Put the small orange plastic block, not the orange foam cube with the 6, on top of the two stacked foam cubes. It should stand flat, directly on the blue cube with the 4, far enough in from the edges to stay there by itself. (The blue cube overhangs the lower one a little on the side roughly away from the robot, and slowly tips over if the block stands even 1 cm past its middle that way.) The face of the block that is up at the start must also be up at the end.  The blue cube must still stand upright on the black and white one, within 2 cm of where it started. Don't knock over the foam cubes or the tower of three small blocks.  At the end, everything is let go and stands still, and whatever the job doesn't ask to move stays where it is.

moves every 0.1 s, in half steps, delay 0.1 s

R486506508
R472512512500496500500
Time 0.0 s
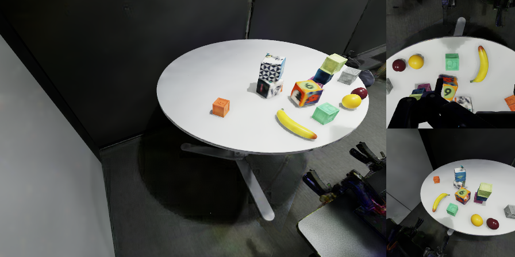C545 R627540355490599512411497455088e661472229

R447522525499494498500
R426530534498492497500
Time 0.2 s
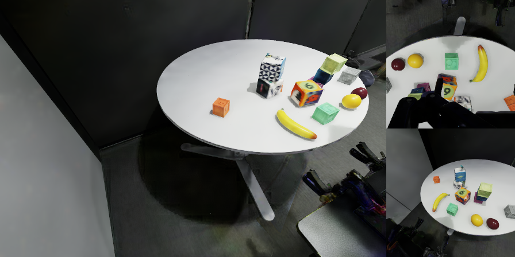C545 R626541355490599513411497454088e662471230

R425532535496494498500
R421536538496492498500
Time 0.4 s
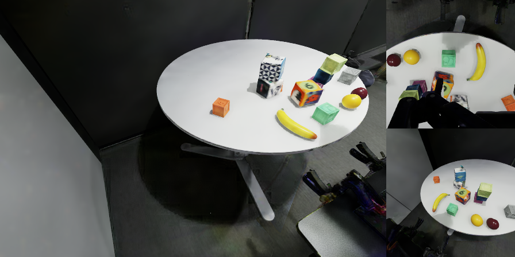C545 R621543357491599513413498451088e662469234

R419534542496492498500
R416530547496492498500
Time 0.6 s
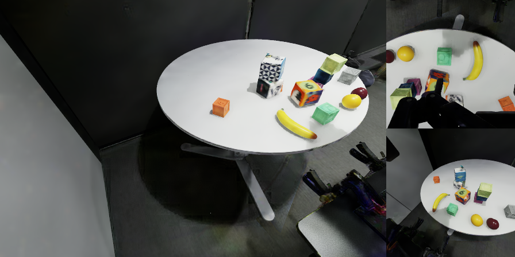C545 R615546359491599512414498449088e661465239

R434518539496494498500
R433520540494494499500
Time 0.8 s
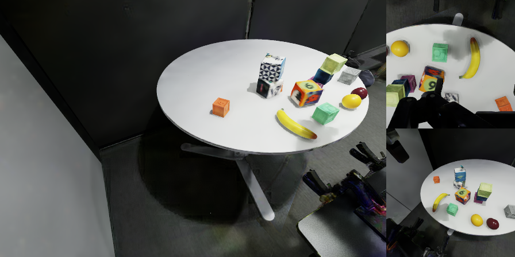C545 R609549362492599511416499446088e659461245

R428522543494492499500
R417528546496490498500
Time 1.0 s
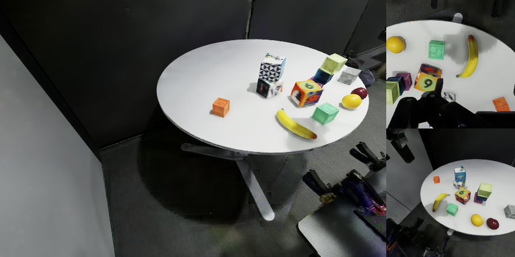C545 R606551364492599511417499444088e658459249

R433522537496494498500
R430526539496492498500
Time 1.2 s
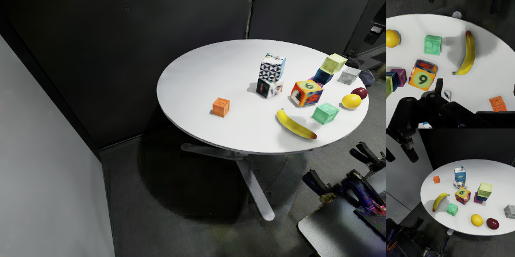C545 R601553366492599510419499442088e656457254

R425526543496492498500
R416530547496490498500
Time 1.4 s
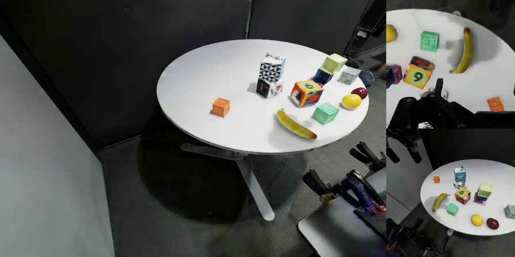C545 R597555368493599509420500440088e653455260

R431522538496492498500
R430528539494492499500
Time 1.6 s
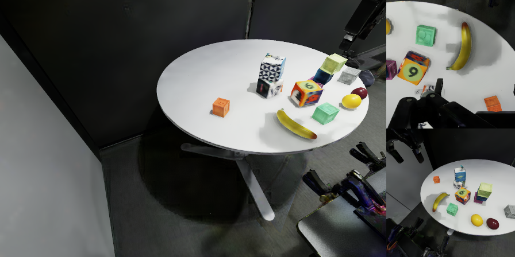C545 R591557371493599509422500438088e650453265

R425530543494490499500
R416532547496488498500
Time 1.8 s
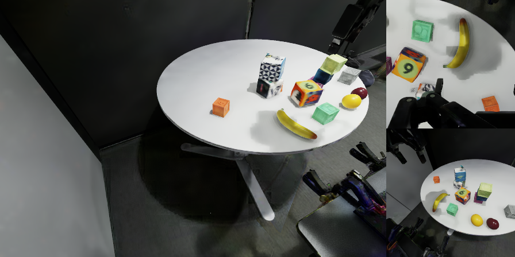C545 R587559373494600508423500436088e647452270

R433526540496490498500
R428530540496488498500
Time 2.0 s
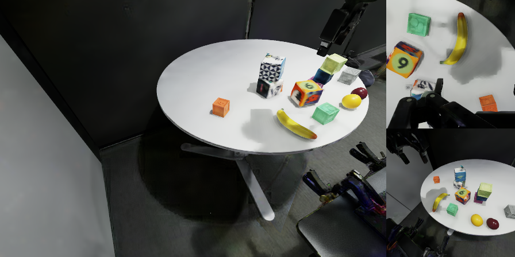C545 R581562376495600507425501434088e642451276

R425532543494486499500
R416536547496484501500
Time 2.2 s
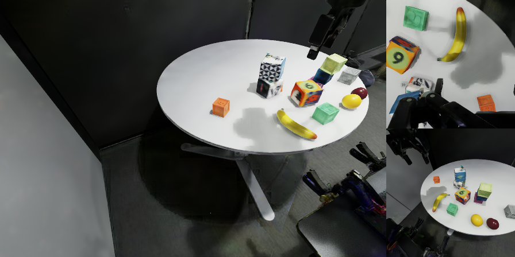C545 R578564377496600506426501432088e639451280

R431528538496488501500
R428532540497488500500
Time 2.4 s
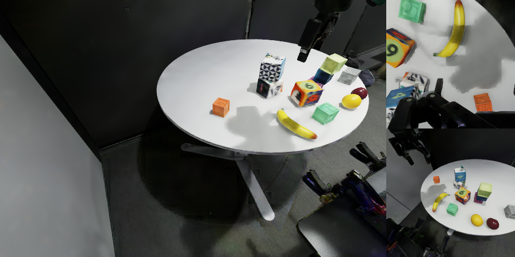C545 R573567379496600505429501430088e636452285

R425534543497486500500
R416538547497484500500
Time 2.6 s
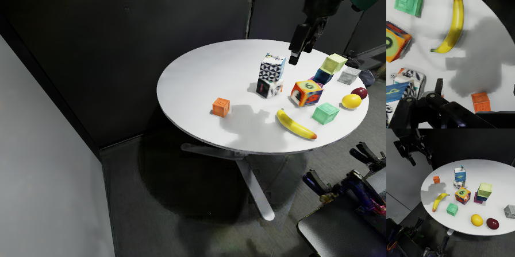C545 R569569382497600505431501428088e632452289

R431530538496488501500
R430534539496488501500
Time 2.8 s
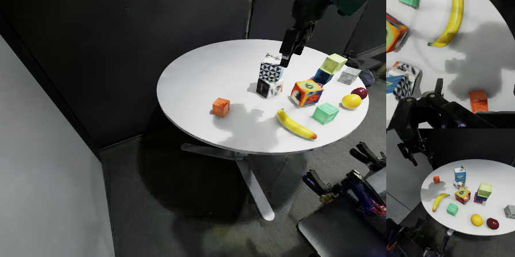C545 R564572384497600504433501426088e628453294

R425538543496488501500
R417542546497486500500
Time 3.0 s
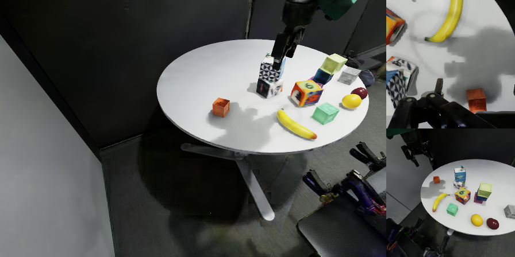C545 R560574386498600503435501424088e624455298

R431532538497488500500
R430538539497488500500
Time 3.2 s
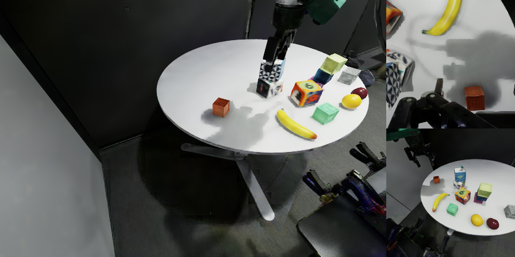C545 R555577388498600503437501422088e621457302

R427542542497488500500
R420546546497486500500
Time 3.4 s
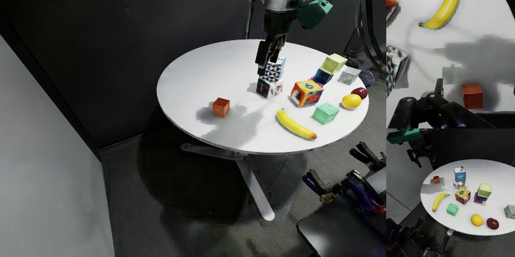C545 R551580390499600502439501421088e617459306

R436536537497488500500
R434542539497488500500
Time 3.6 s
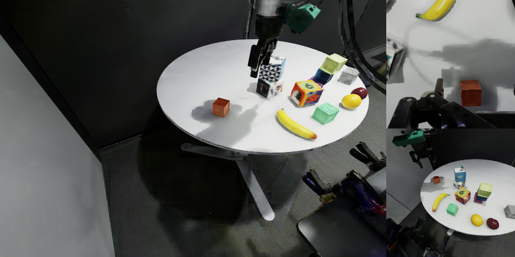C545 R546583392499600502441501419088e614462309

R434546541496488498500
R426550544496488498500
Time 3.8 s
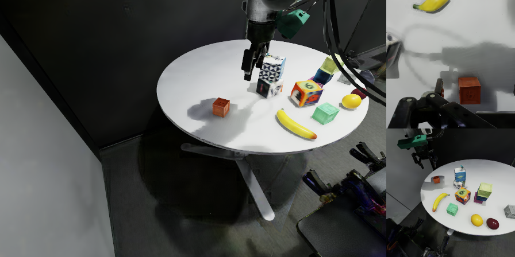C545 R542587394499600501443500418088e610465313

R442540536498490497500
R442546536498492497500
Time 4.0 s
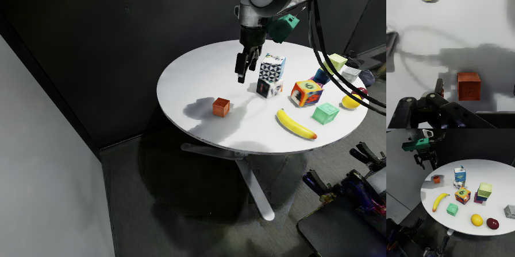C545 R537590396499600501445500417088e607468316

R442552536498492497500
R444550535498494497500
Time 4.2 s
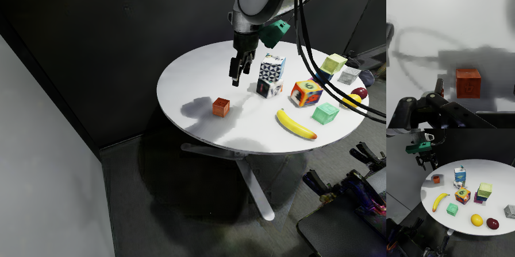C545 R533594398499600501446500416088e604472319

R448556534498494497500
R456554531
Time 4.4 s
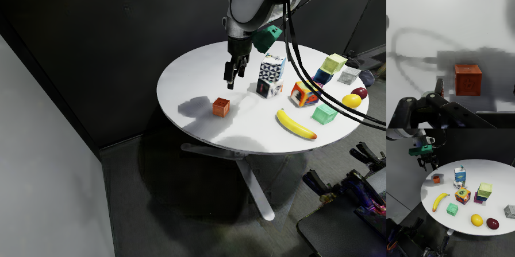C545 R529598400499600500447500415088e601475322

R462548526
R472532522
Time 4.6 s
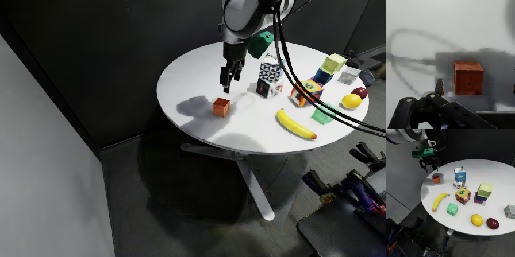C545 R527603401499600500447499415088e598479324

R478526520
R483522517
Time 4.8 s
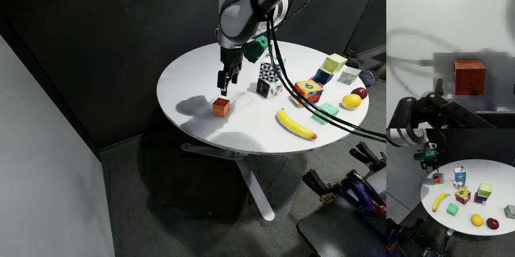C545 R525606402499600499448499415088e596482326

R486520515
R486520512
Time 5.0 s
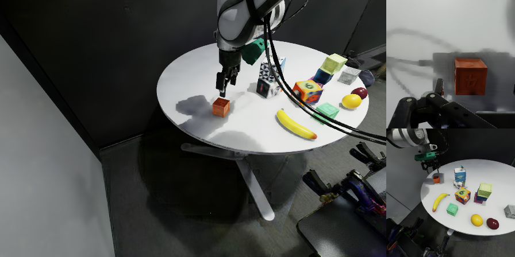C545 R524608403499600499448499415088e595484327

R486516512
R488516511
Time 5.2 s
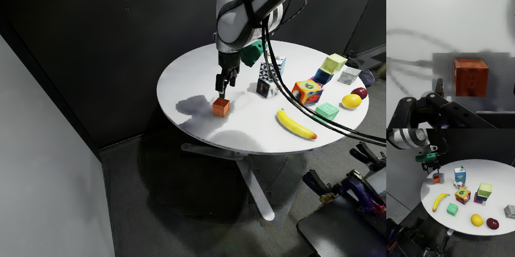C545 R524609403500600499448499415088e595485327

R489516512
R491516511
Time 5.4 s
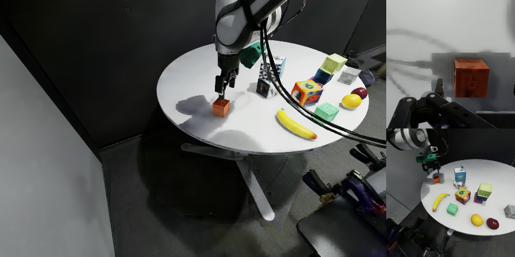C545 R523611403500600499448499415088e594486328

R491512511
R491506511
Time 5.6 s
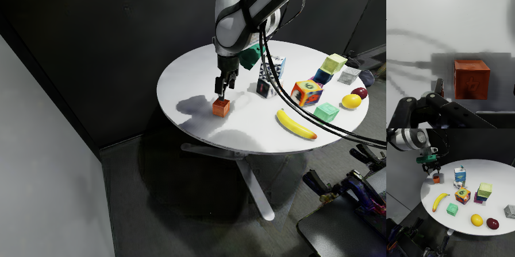C545 R523612403500600498448499415088e594486328

R491502511
R491498511
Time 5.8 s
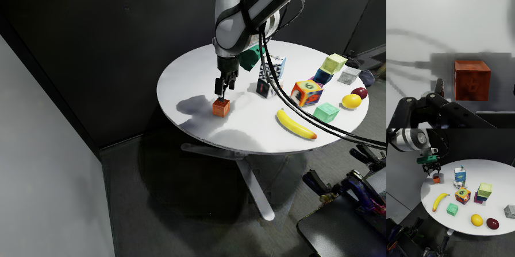C545 R523613403500600498448499415088e593487328

R491498511
R492498510
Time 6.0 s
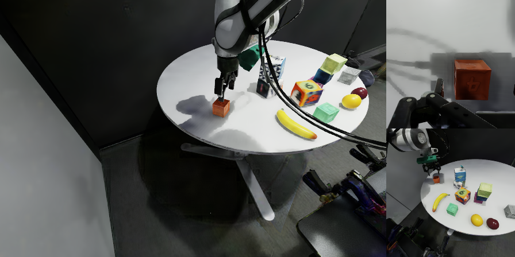C545 R523612403500600499448499415088e593487329

R497500507
R500502503
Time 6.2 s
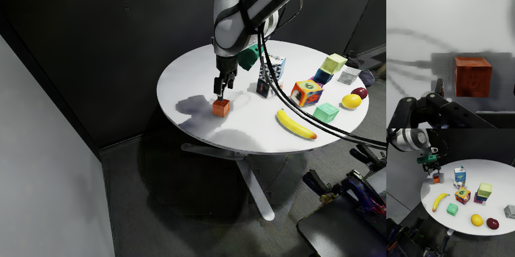C545 R522612404500600499449499414088e593488329

R501502502
hold
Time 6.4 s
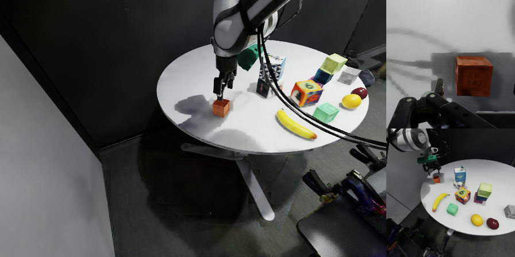C545 R522612404500600500449500414088e593488329

hold
hold
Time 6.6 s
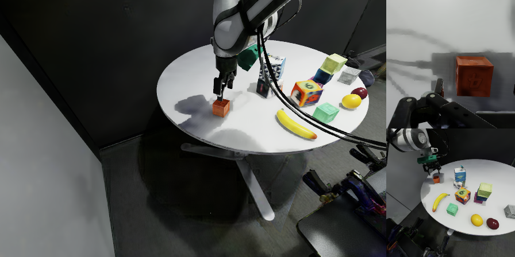C545 R522613404500600500449500414088e593488329

hold
R493510500
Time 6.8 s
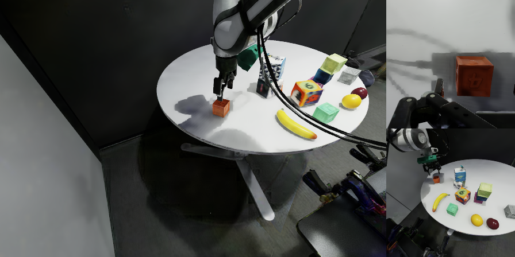C545 R522613404500600500448500414088e593488329

R485524503500498500500
R481544504
R482556505500496500500
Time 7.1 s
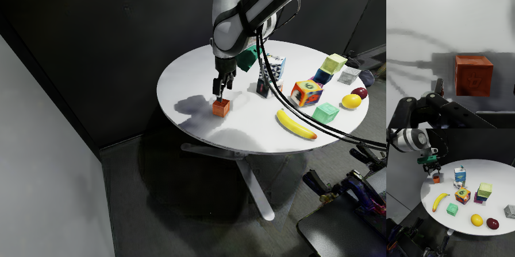C545 R521614404500600500449500414088e592489329

R486550508
R490546507
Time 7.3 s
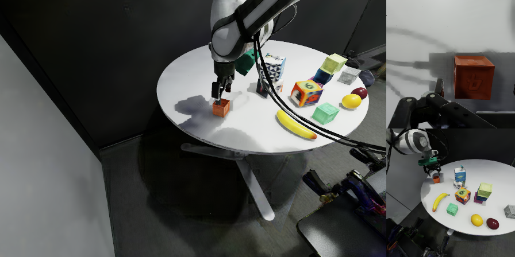C545 R520618404500600499449500414088e591492330

R492536506
R493530505
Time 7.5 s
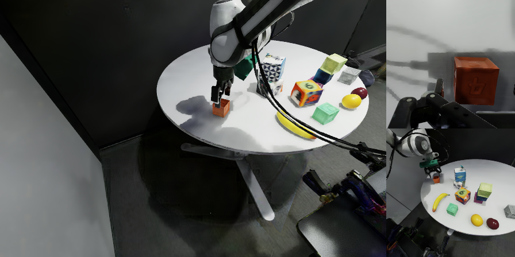C545 R520621404500600499449500414088e590494331

R493520505
R495518503
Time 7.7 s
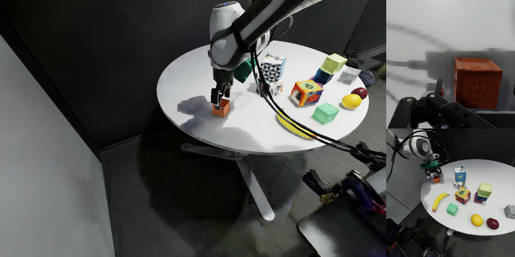C545 R520624405500600499449500414088e590496332

R495516503
R495518503
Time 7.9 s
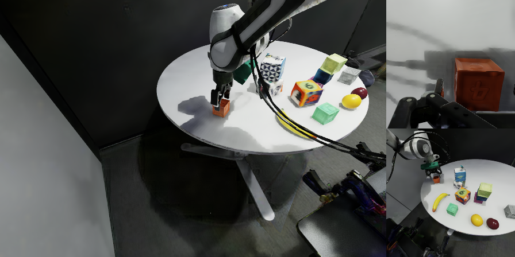C545 R519625405500600499449499414088e590497332

R497516502
R497516502
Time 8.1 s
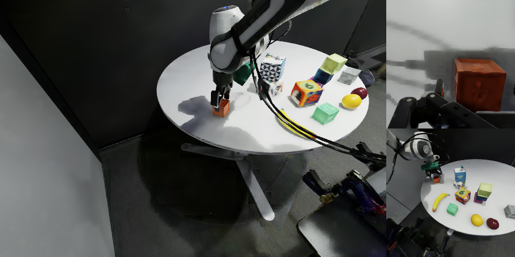C545 R519626405500600499449499414088e589497333

R497516502
R497512502
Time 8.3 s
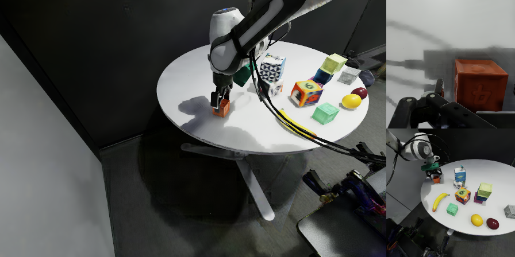C545 R519627405500600499449499414088e589498333

R497508502
R497504502501498502460
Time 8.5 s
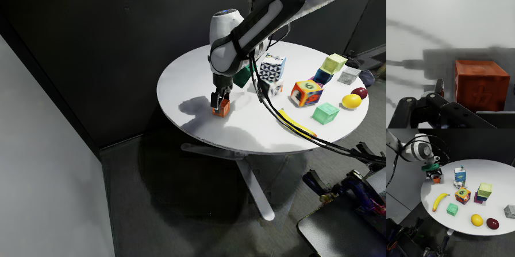C545 R519628405500600499449499414088e589499333

R497500502501498502460
R498500501500498500460
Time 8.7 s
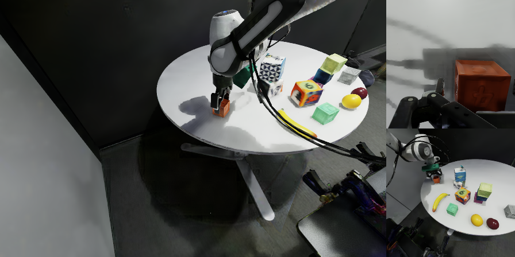C545 R519628405500600499449500414081e589499333

R498500501500498500460
R500500500500498500460
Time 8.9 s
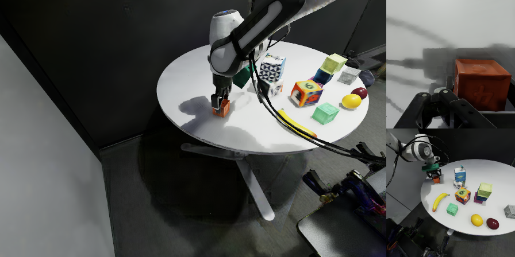C545 R519628405500600500449500414061e589499333

R500500500500498500460
R502502499500498500460
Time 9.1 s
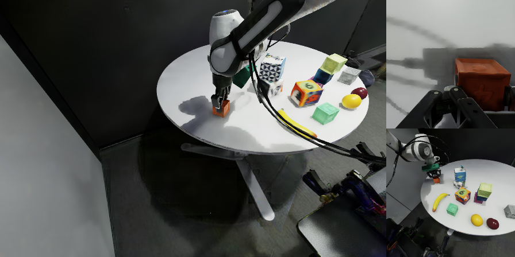C545 R519628405500600500449500414046e589499333

R502502499500498500460
R502502499500498500460
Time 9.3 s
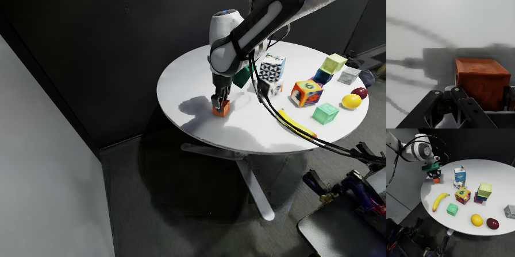C545 R519628405500600500450500414045e589499333

R502502499500498500460
hold
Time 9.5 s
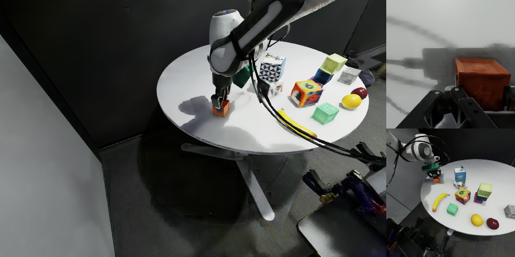C545 R519628405500600500450500413045e589499333

hold
hold
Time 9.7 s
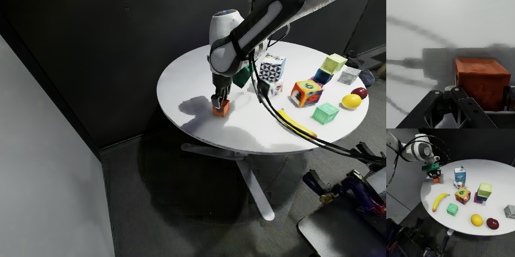C545 R519628405500600500450500413045e589499333

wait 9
R502482499
R503460498
R507420500
R511380502
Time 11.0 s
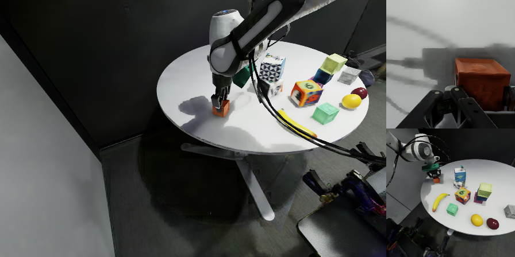C545 R518628406499600500451500413045e589498333

R523344506
R537322504
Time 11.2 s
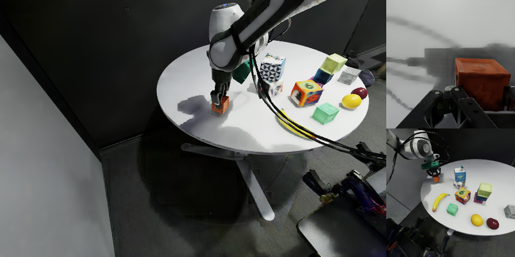C545 R518622407499600501451500413045e590496332

R537362496
R550368499496504498490
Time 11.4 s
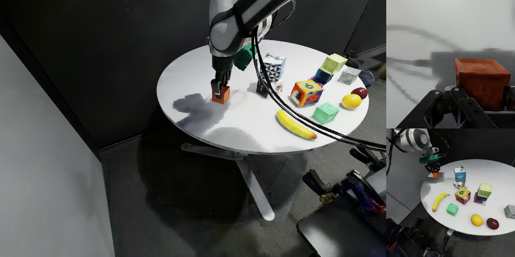C545 R519611409499600502451501413045e592490330

R561372504495504496490
R579370515495504496490
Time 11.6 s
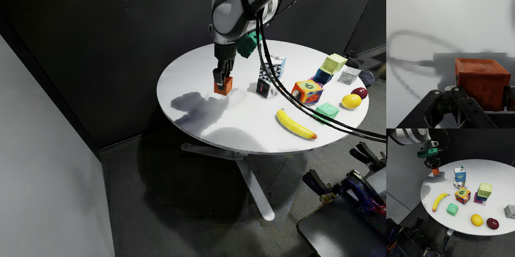C545 R522602410499600502450501413045e595486329

R590362525494504499490
R606370533
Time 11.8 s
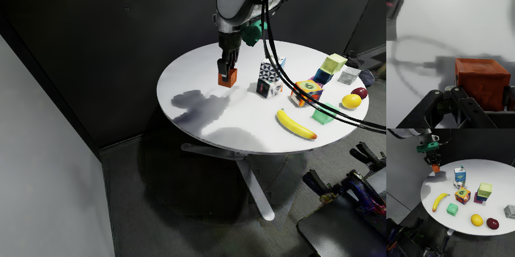C545 R526595413500600502450502414045e598482327

R617380535496504501490
R611406530494502502490
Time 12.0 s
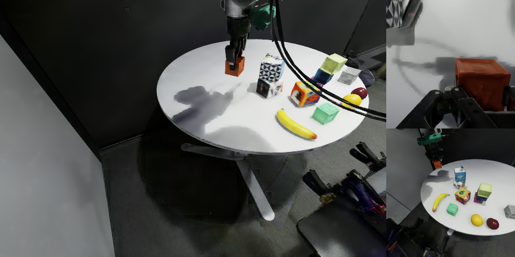C545 R534586417501600502449502414045e602478327

R599428523494502502490
R589442519494502502490
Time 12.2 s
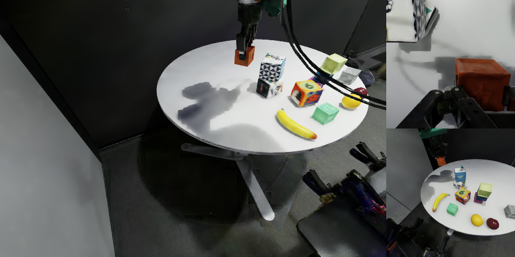C545 R543580422501600503449503414045e606475326

R558458503494502502490
R557462504492502503490
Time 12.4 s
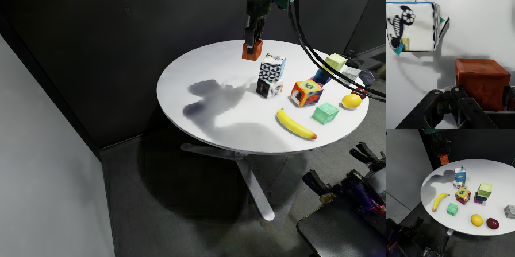C545 R549578425501600503448503414045e608474326

R562462508492502503490
R565462513495502503490
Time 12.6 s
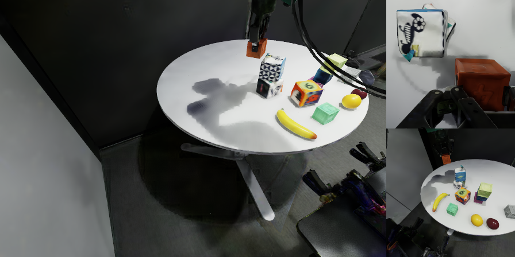C545 R553577427502600502448503415045e610474327

R569462518495502503490
R562464515495502503490
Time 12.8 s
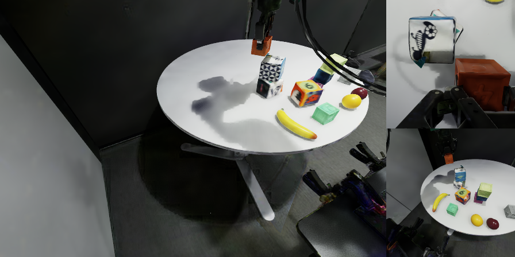C545 R558576430502600502448503415045e611473327

R553468509493502505490
R534470500493502505490
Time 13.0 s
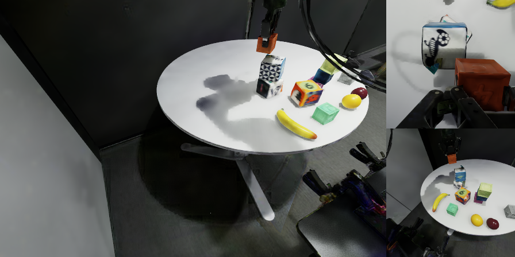C545 R565576433502600502448503415045e613473328

R527470496493502505490
R521470495495502503490
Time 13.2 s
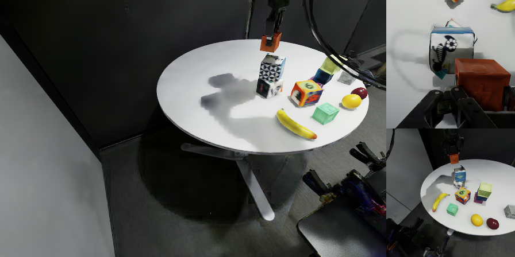C545 R567576434502600502447502415045e614473328

R519470496495502503490
R518470497495502503490
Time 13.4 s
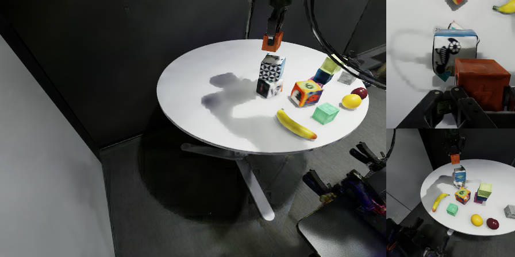C545 R568576434502600502447503415045e614473328

R518470497495500503490
R517470496495500503490
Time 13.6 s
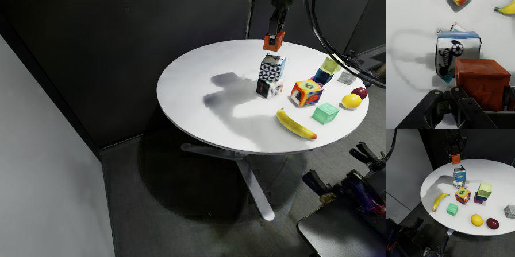C545 R570576435502600502447503415045e615473329

R515470497495500503490
R515472497495502503490
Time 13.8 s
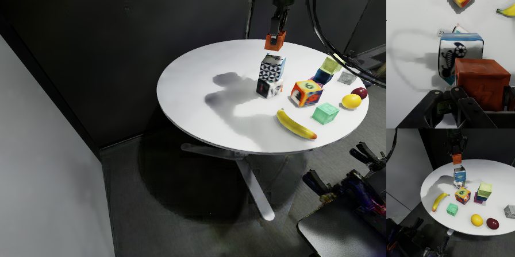C545 R572576436502600502448503415045e615473329

R509472496495502503490
R505472494496502505490
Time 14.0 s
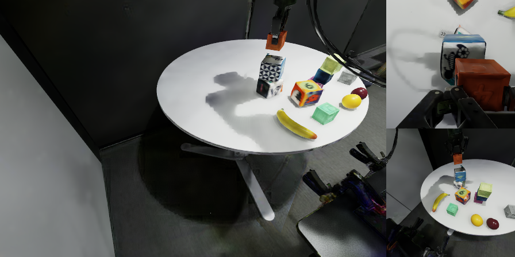C545 R572576436502600502448503415045e615473329

R501472492496502505490
R499472491496502505490
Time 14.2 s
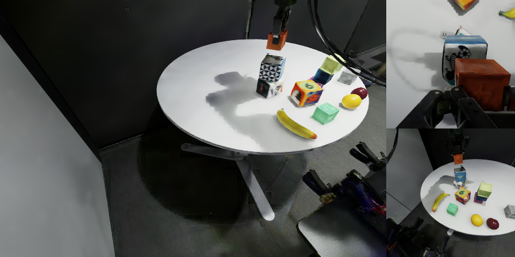C545 R573576436502600502447503415045e616473329

R499472491496502505490
R498472490496500505490
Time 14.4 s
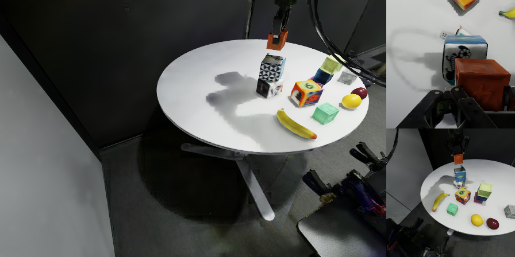C545 R573575436502600502447503415045e616473329

R499474491
R500480493
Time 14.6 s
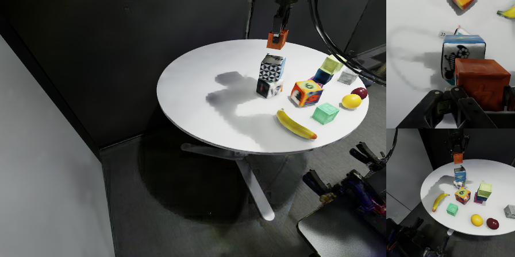C545 R573574436501600501447501415045e616473329

R499488496
hold
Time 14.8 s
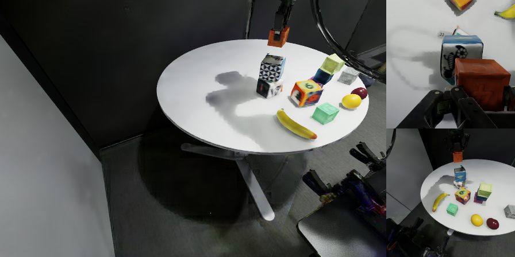C545 R573572435500600501447501415045e617472328

R497504500
R496506501
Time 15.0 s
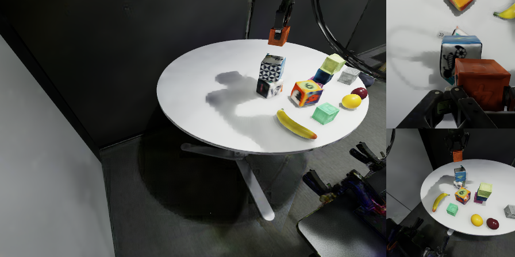C545 R573571435500600500447500415045e617472328

R497506502
R500506503
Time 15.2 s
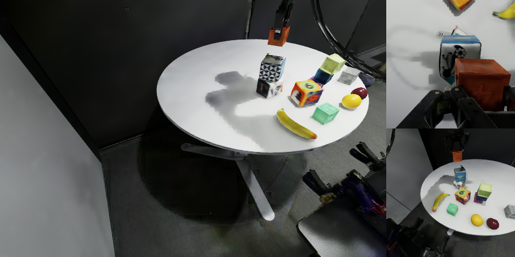C545 R573571435500600500447500415045e617472328

R500506503
R500506503
R500504503
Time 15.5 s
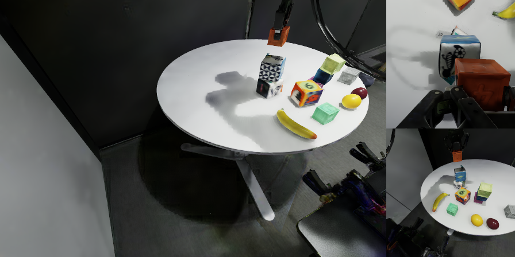C545 R573571435500600500447500415045e617472328

R500504503
R500502503
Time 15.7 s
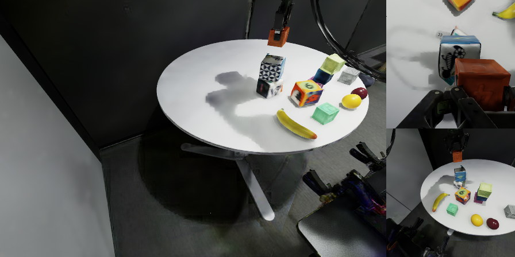C545 R573572435500600500447500415045e617472328

R499500506
R499498506
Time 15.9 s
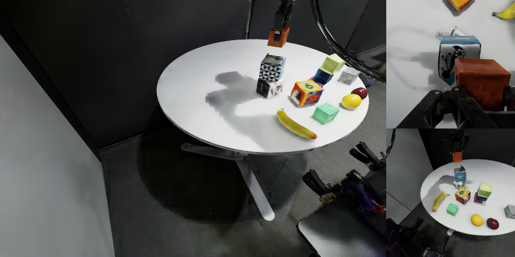C545 R573572435500600500447500415045e617472328

R499498506
R509512506
R516528506
R519548506
R516560506500498500490
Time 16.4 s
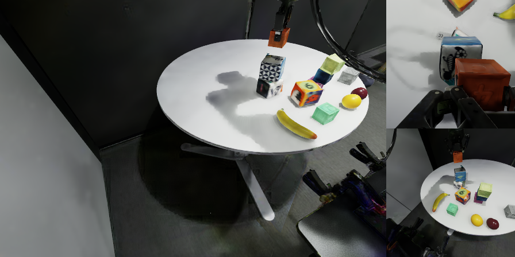C545 R574574435500600499447500415045e617472329

R511552502
R506546498
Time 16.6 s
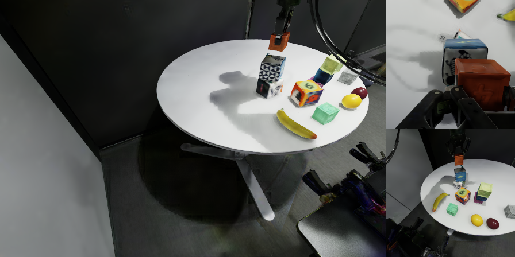C545 R575578436500600499447499415045e617474330

R502538496
R499532496503496500490
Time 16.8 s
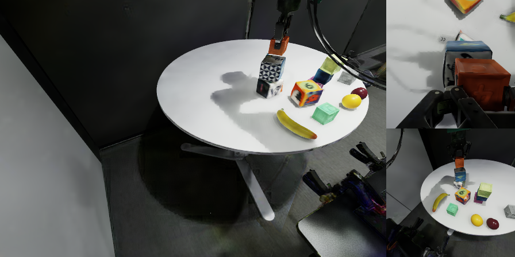C545 R576581436501600499447499415045e616475331

R501522494
R501518494
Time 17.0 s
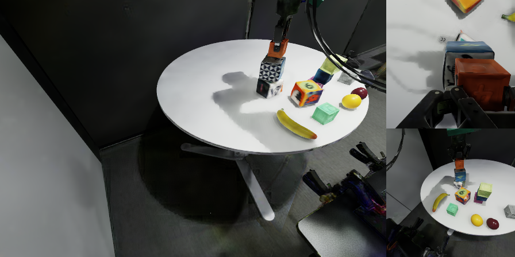C545 R576584436501600499448499415045e616476332

R501518494
R501518494
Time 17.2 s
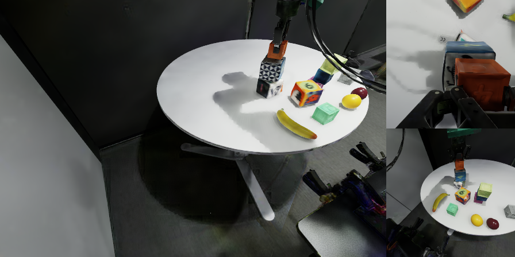C545 R576585436501600499448499414045e616476332

R501518494
R504520495
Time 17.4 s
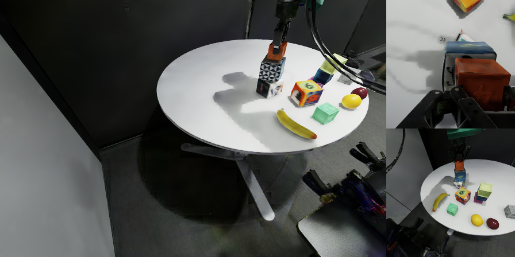C545 R576586436501600499448499414045e616476333

R504520495
R504516495
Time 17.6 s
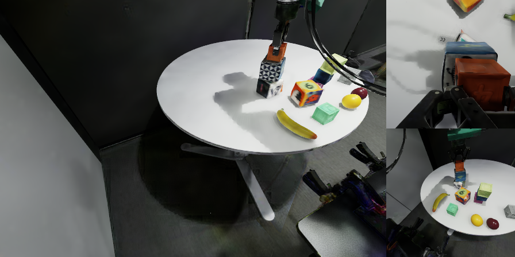C545 R575587436501600499448499414045e615477333

R504510495
R502506496
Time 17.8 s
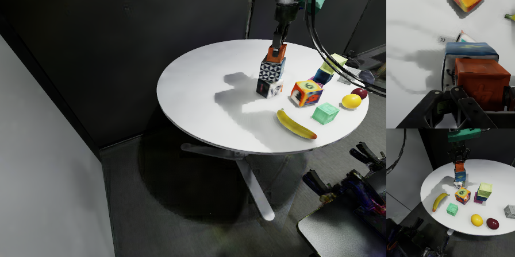C545 R576588436501600499448499414045e615477333

R502502496
R504500495
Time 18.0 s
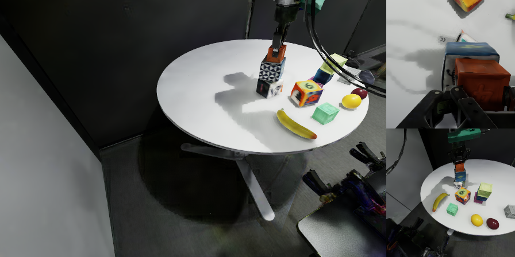C545 R576589436501600499448500414045e615477333

R503500493
R503498493
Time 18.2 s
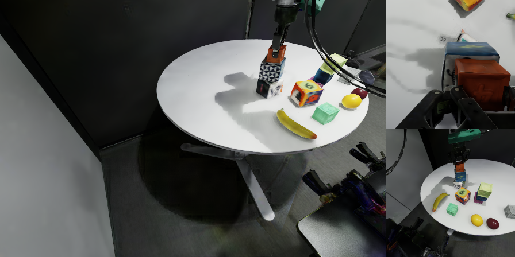C545 R576589436500600500449500414045e615477333

R503494493
R501494494
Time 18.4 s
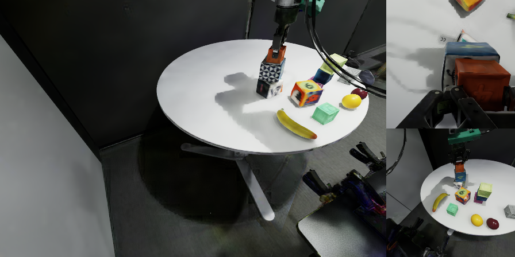C545 R576590436500600500449500414045e615477333

R502494496
R500496497
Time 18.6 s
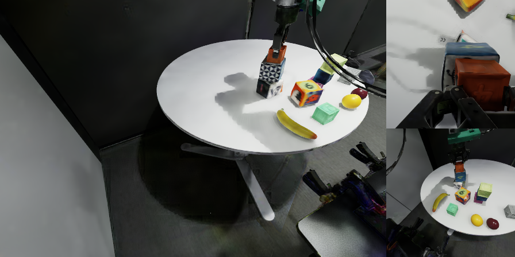C545 R576589436500600500449500414045e616477333

hold
hold
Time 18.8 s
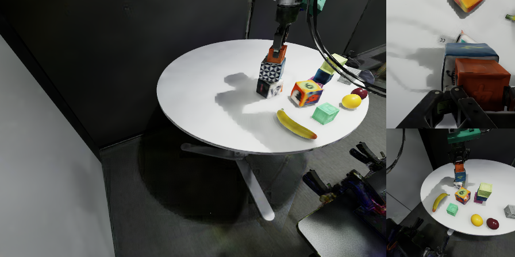C545 R576589436500600500449500414045e616476332

hold
hold
R498500501500500500540
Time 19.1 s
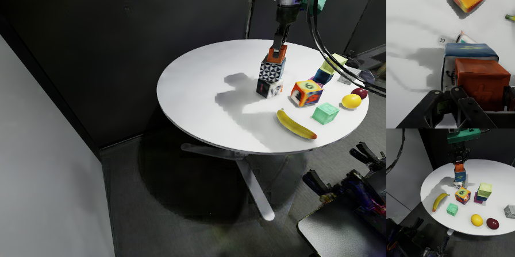C545 R576589435500600500449500414045e616476332

R498500501500500500540
R498500501500500500540
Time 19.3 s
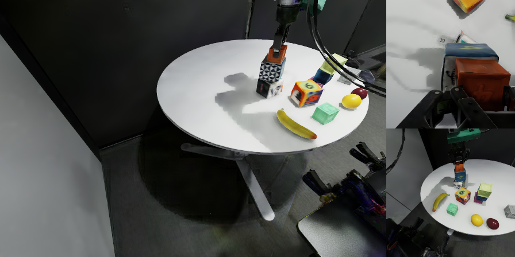C545 R576589435500600500449500414048e616476332

R498500501500500500536
R500500500500500500527
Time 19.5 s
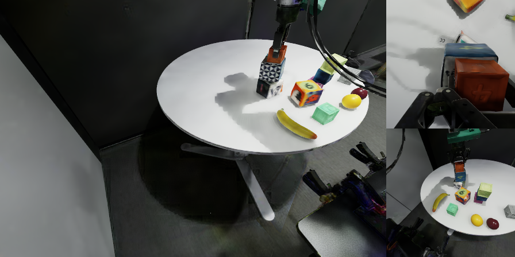C545 R576589435500600500449500414066e616476332

R500500500500500500517
R500500500500500500508
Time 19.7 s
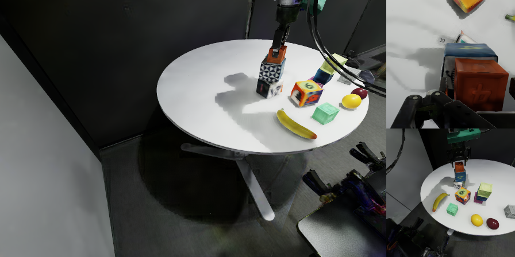C545 R576589435500600500449500414089e616476332

hold
hold
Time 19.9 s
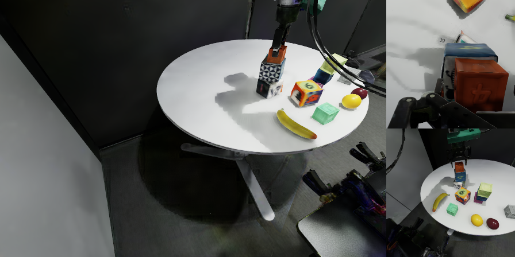C545 R576589436500600500449500414088e616476332

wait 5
R500480500
R500458500
R500424497
R504400492
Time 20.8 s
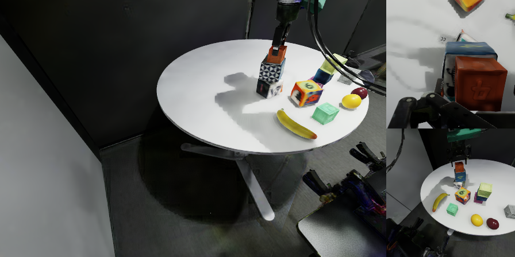C545 R576586436500600501449501414088e616475331

R507392485
R509396481
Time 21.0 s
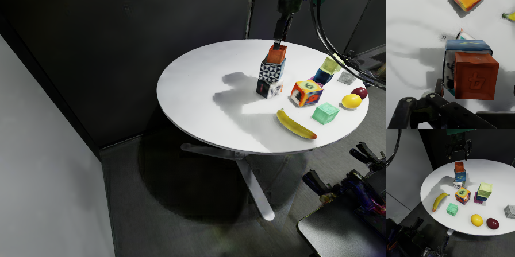C545 R576579436499600501449501414088e617473329

R510418479
R511438478
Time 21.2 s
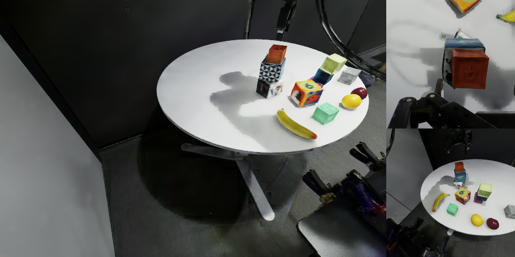C545 R576571435499600501449501414088e618470326

R510466483
R508486487
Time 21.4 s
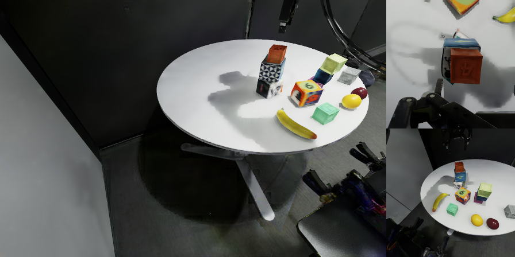C545 R576566434499600501449501414088e619468324

R508500490
R507504493
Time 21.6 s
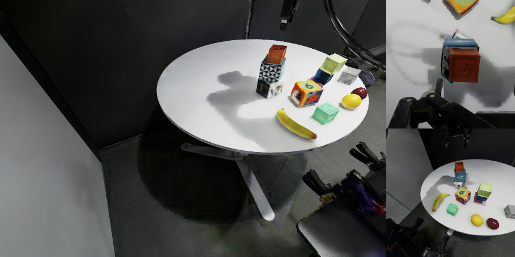C545 R576564433499600501449500414088e620468324

R507502495
R504500499
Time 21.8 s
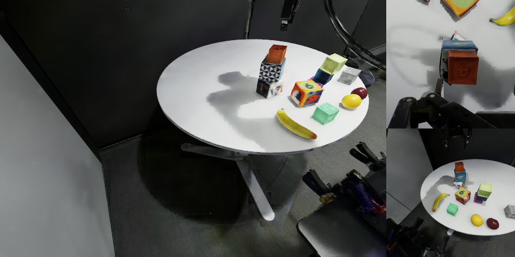C545 R577565432499600500449500414088e620468324

R504500502
R502500503
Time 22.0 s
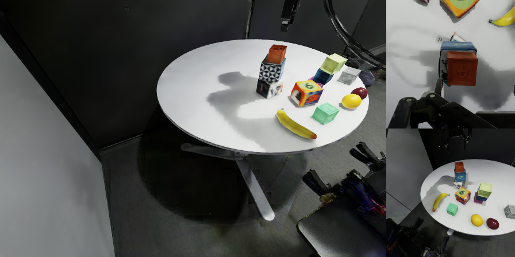C545 R577565432499600500449499414088e620468324

R502498503
R502498503
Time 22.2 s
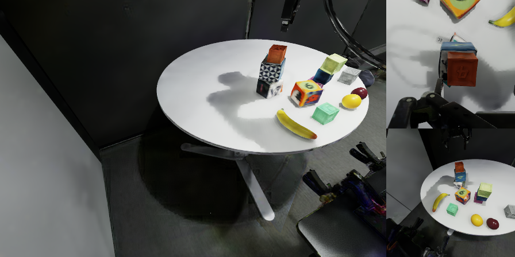C545 R577565432500600500449499414088e620468324

hold
hold
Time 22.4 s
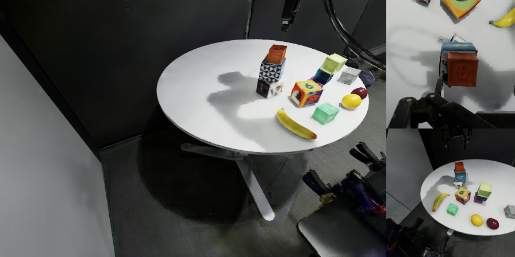C545 R577565432500600500449500414088e620468324

hold
hold
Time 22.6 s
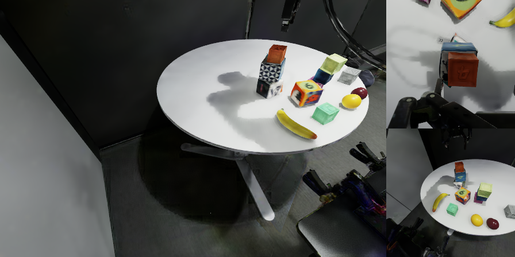C545 R577565432500600500449500414088e620468324

hold
hold
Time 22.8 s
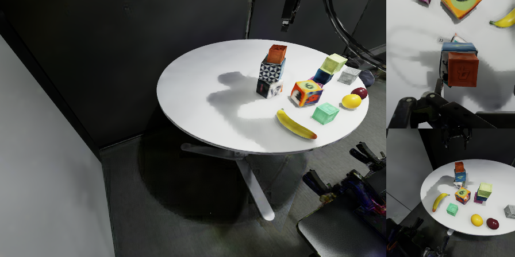C545 R577565432500600500449500414088e620468324

hold
hold
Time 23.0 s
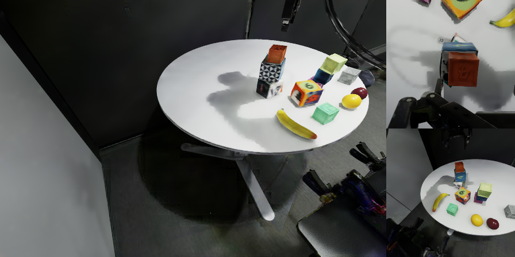C545 R577565432500600500449500414088e620468324

hold
hold
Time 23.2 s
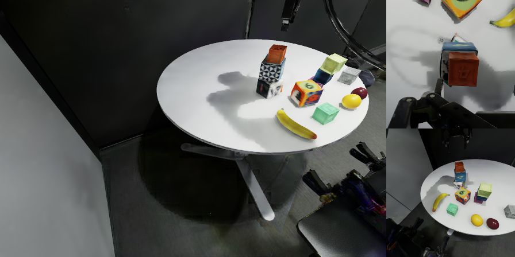C545 R577565432500600500449500414088e620468324

hold
hold
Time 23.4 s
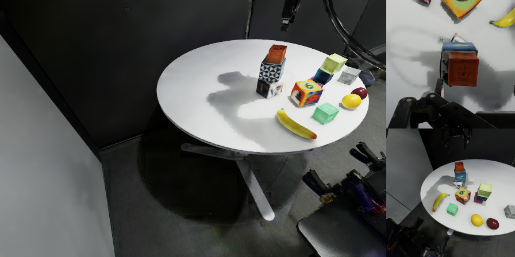C545 R577565432500600500449500414088e620468324

hold
hold
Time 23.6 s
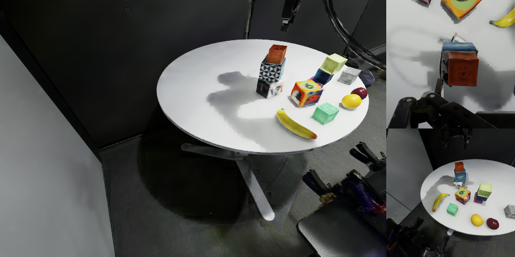C545 R577565432500600500449500414088e620468324

done
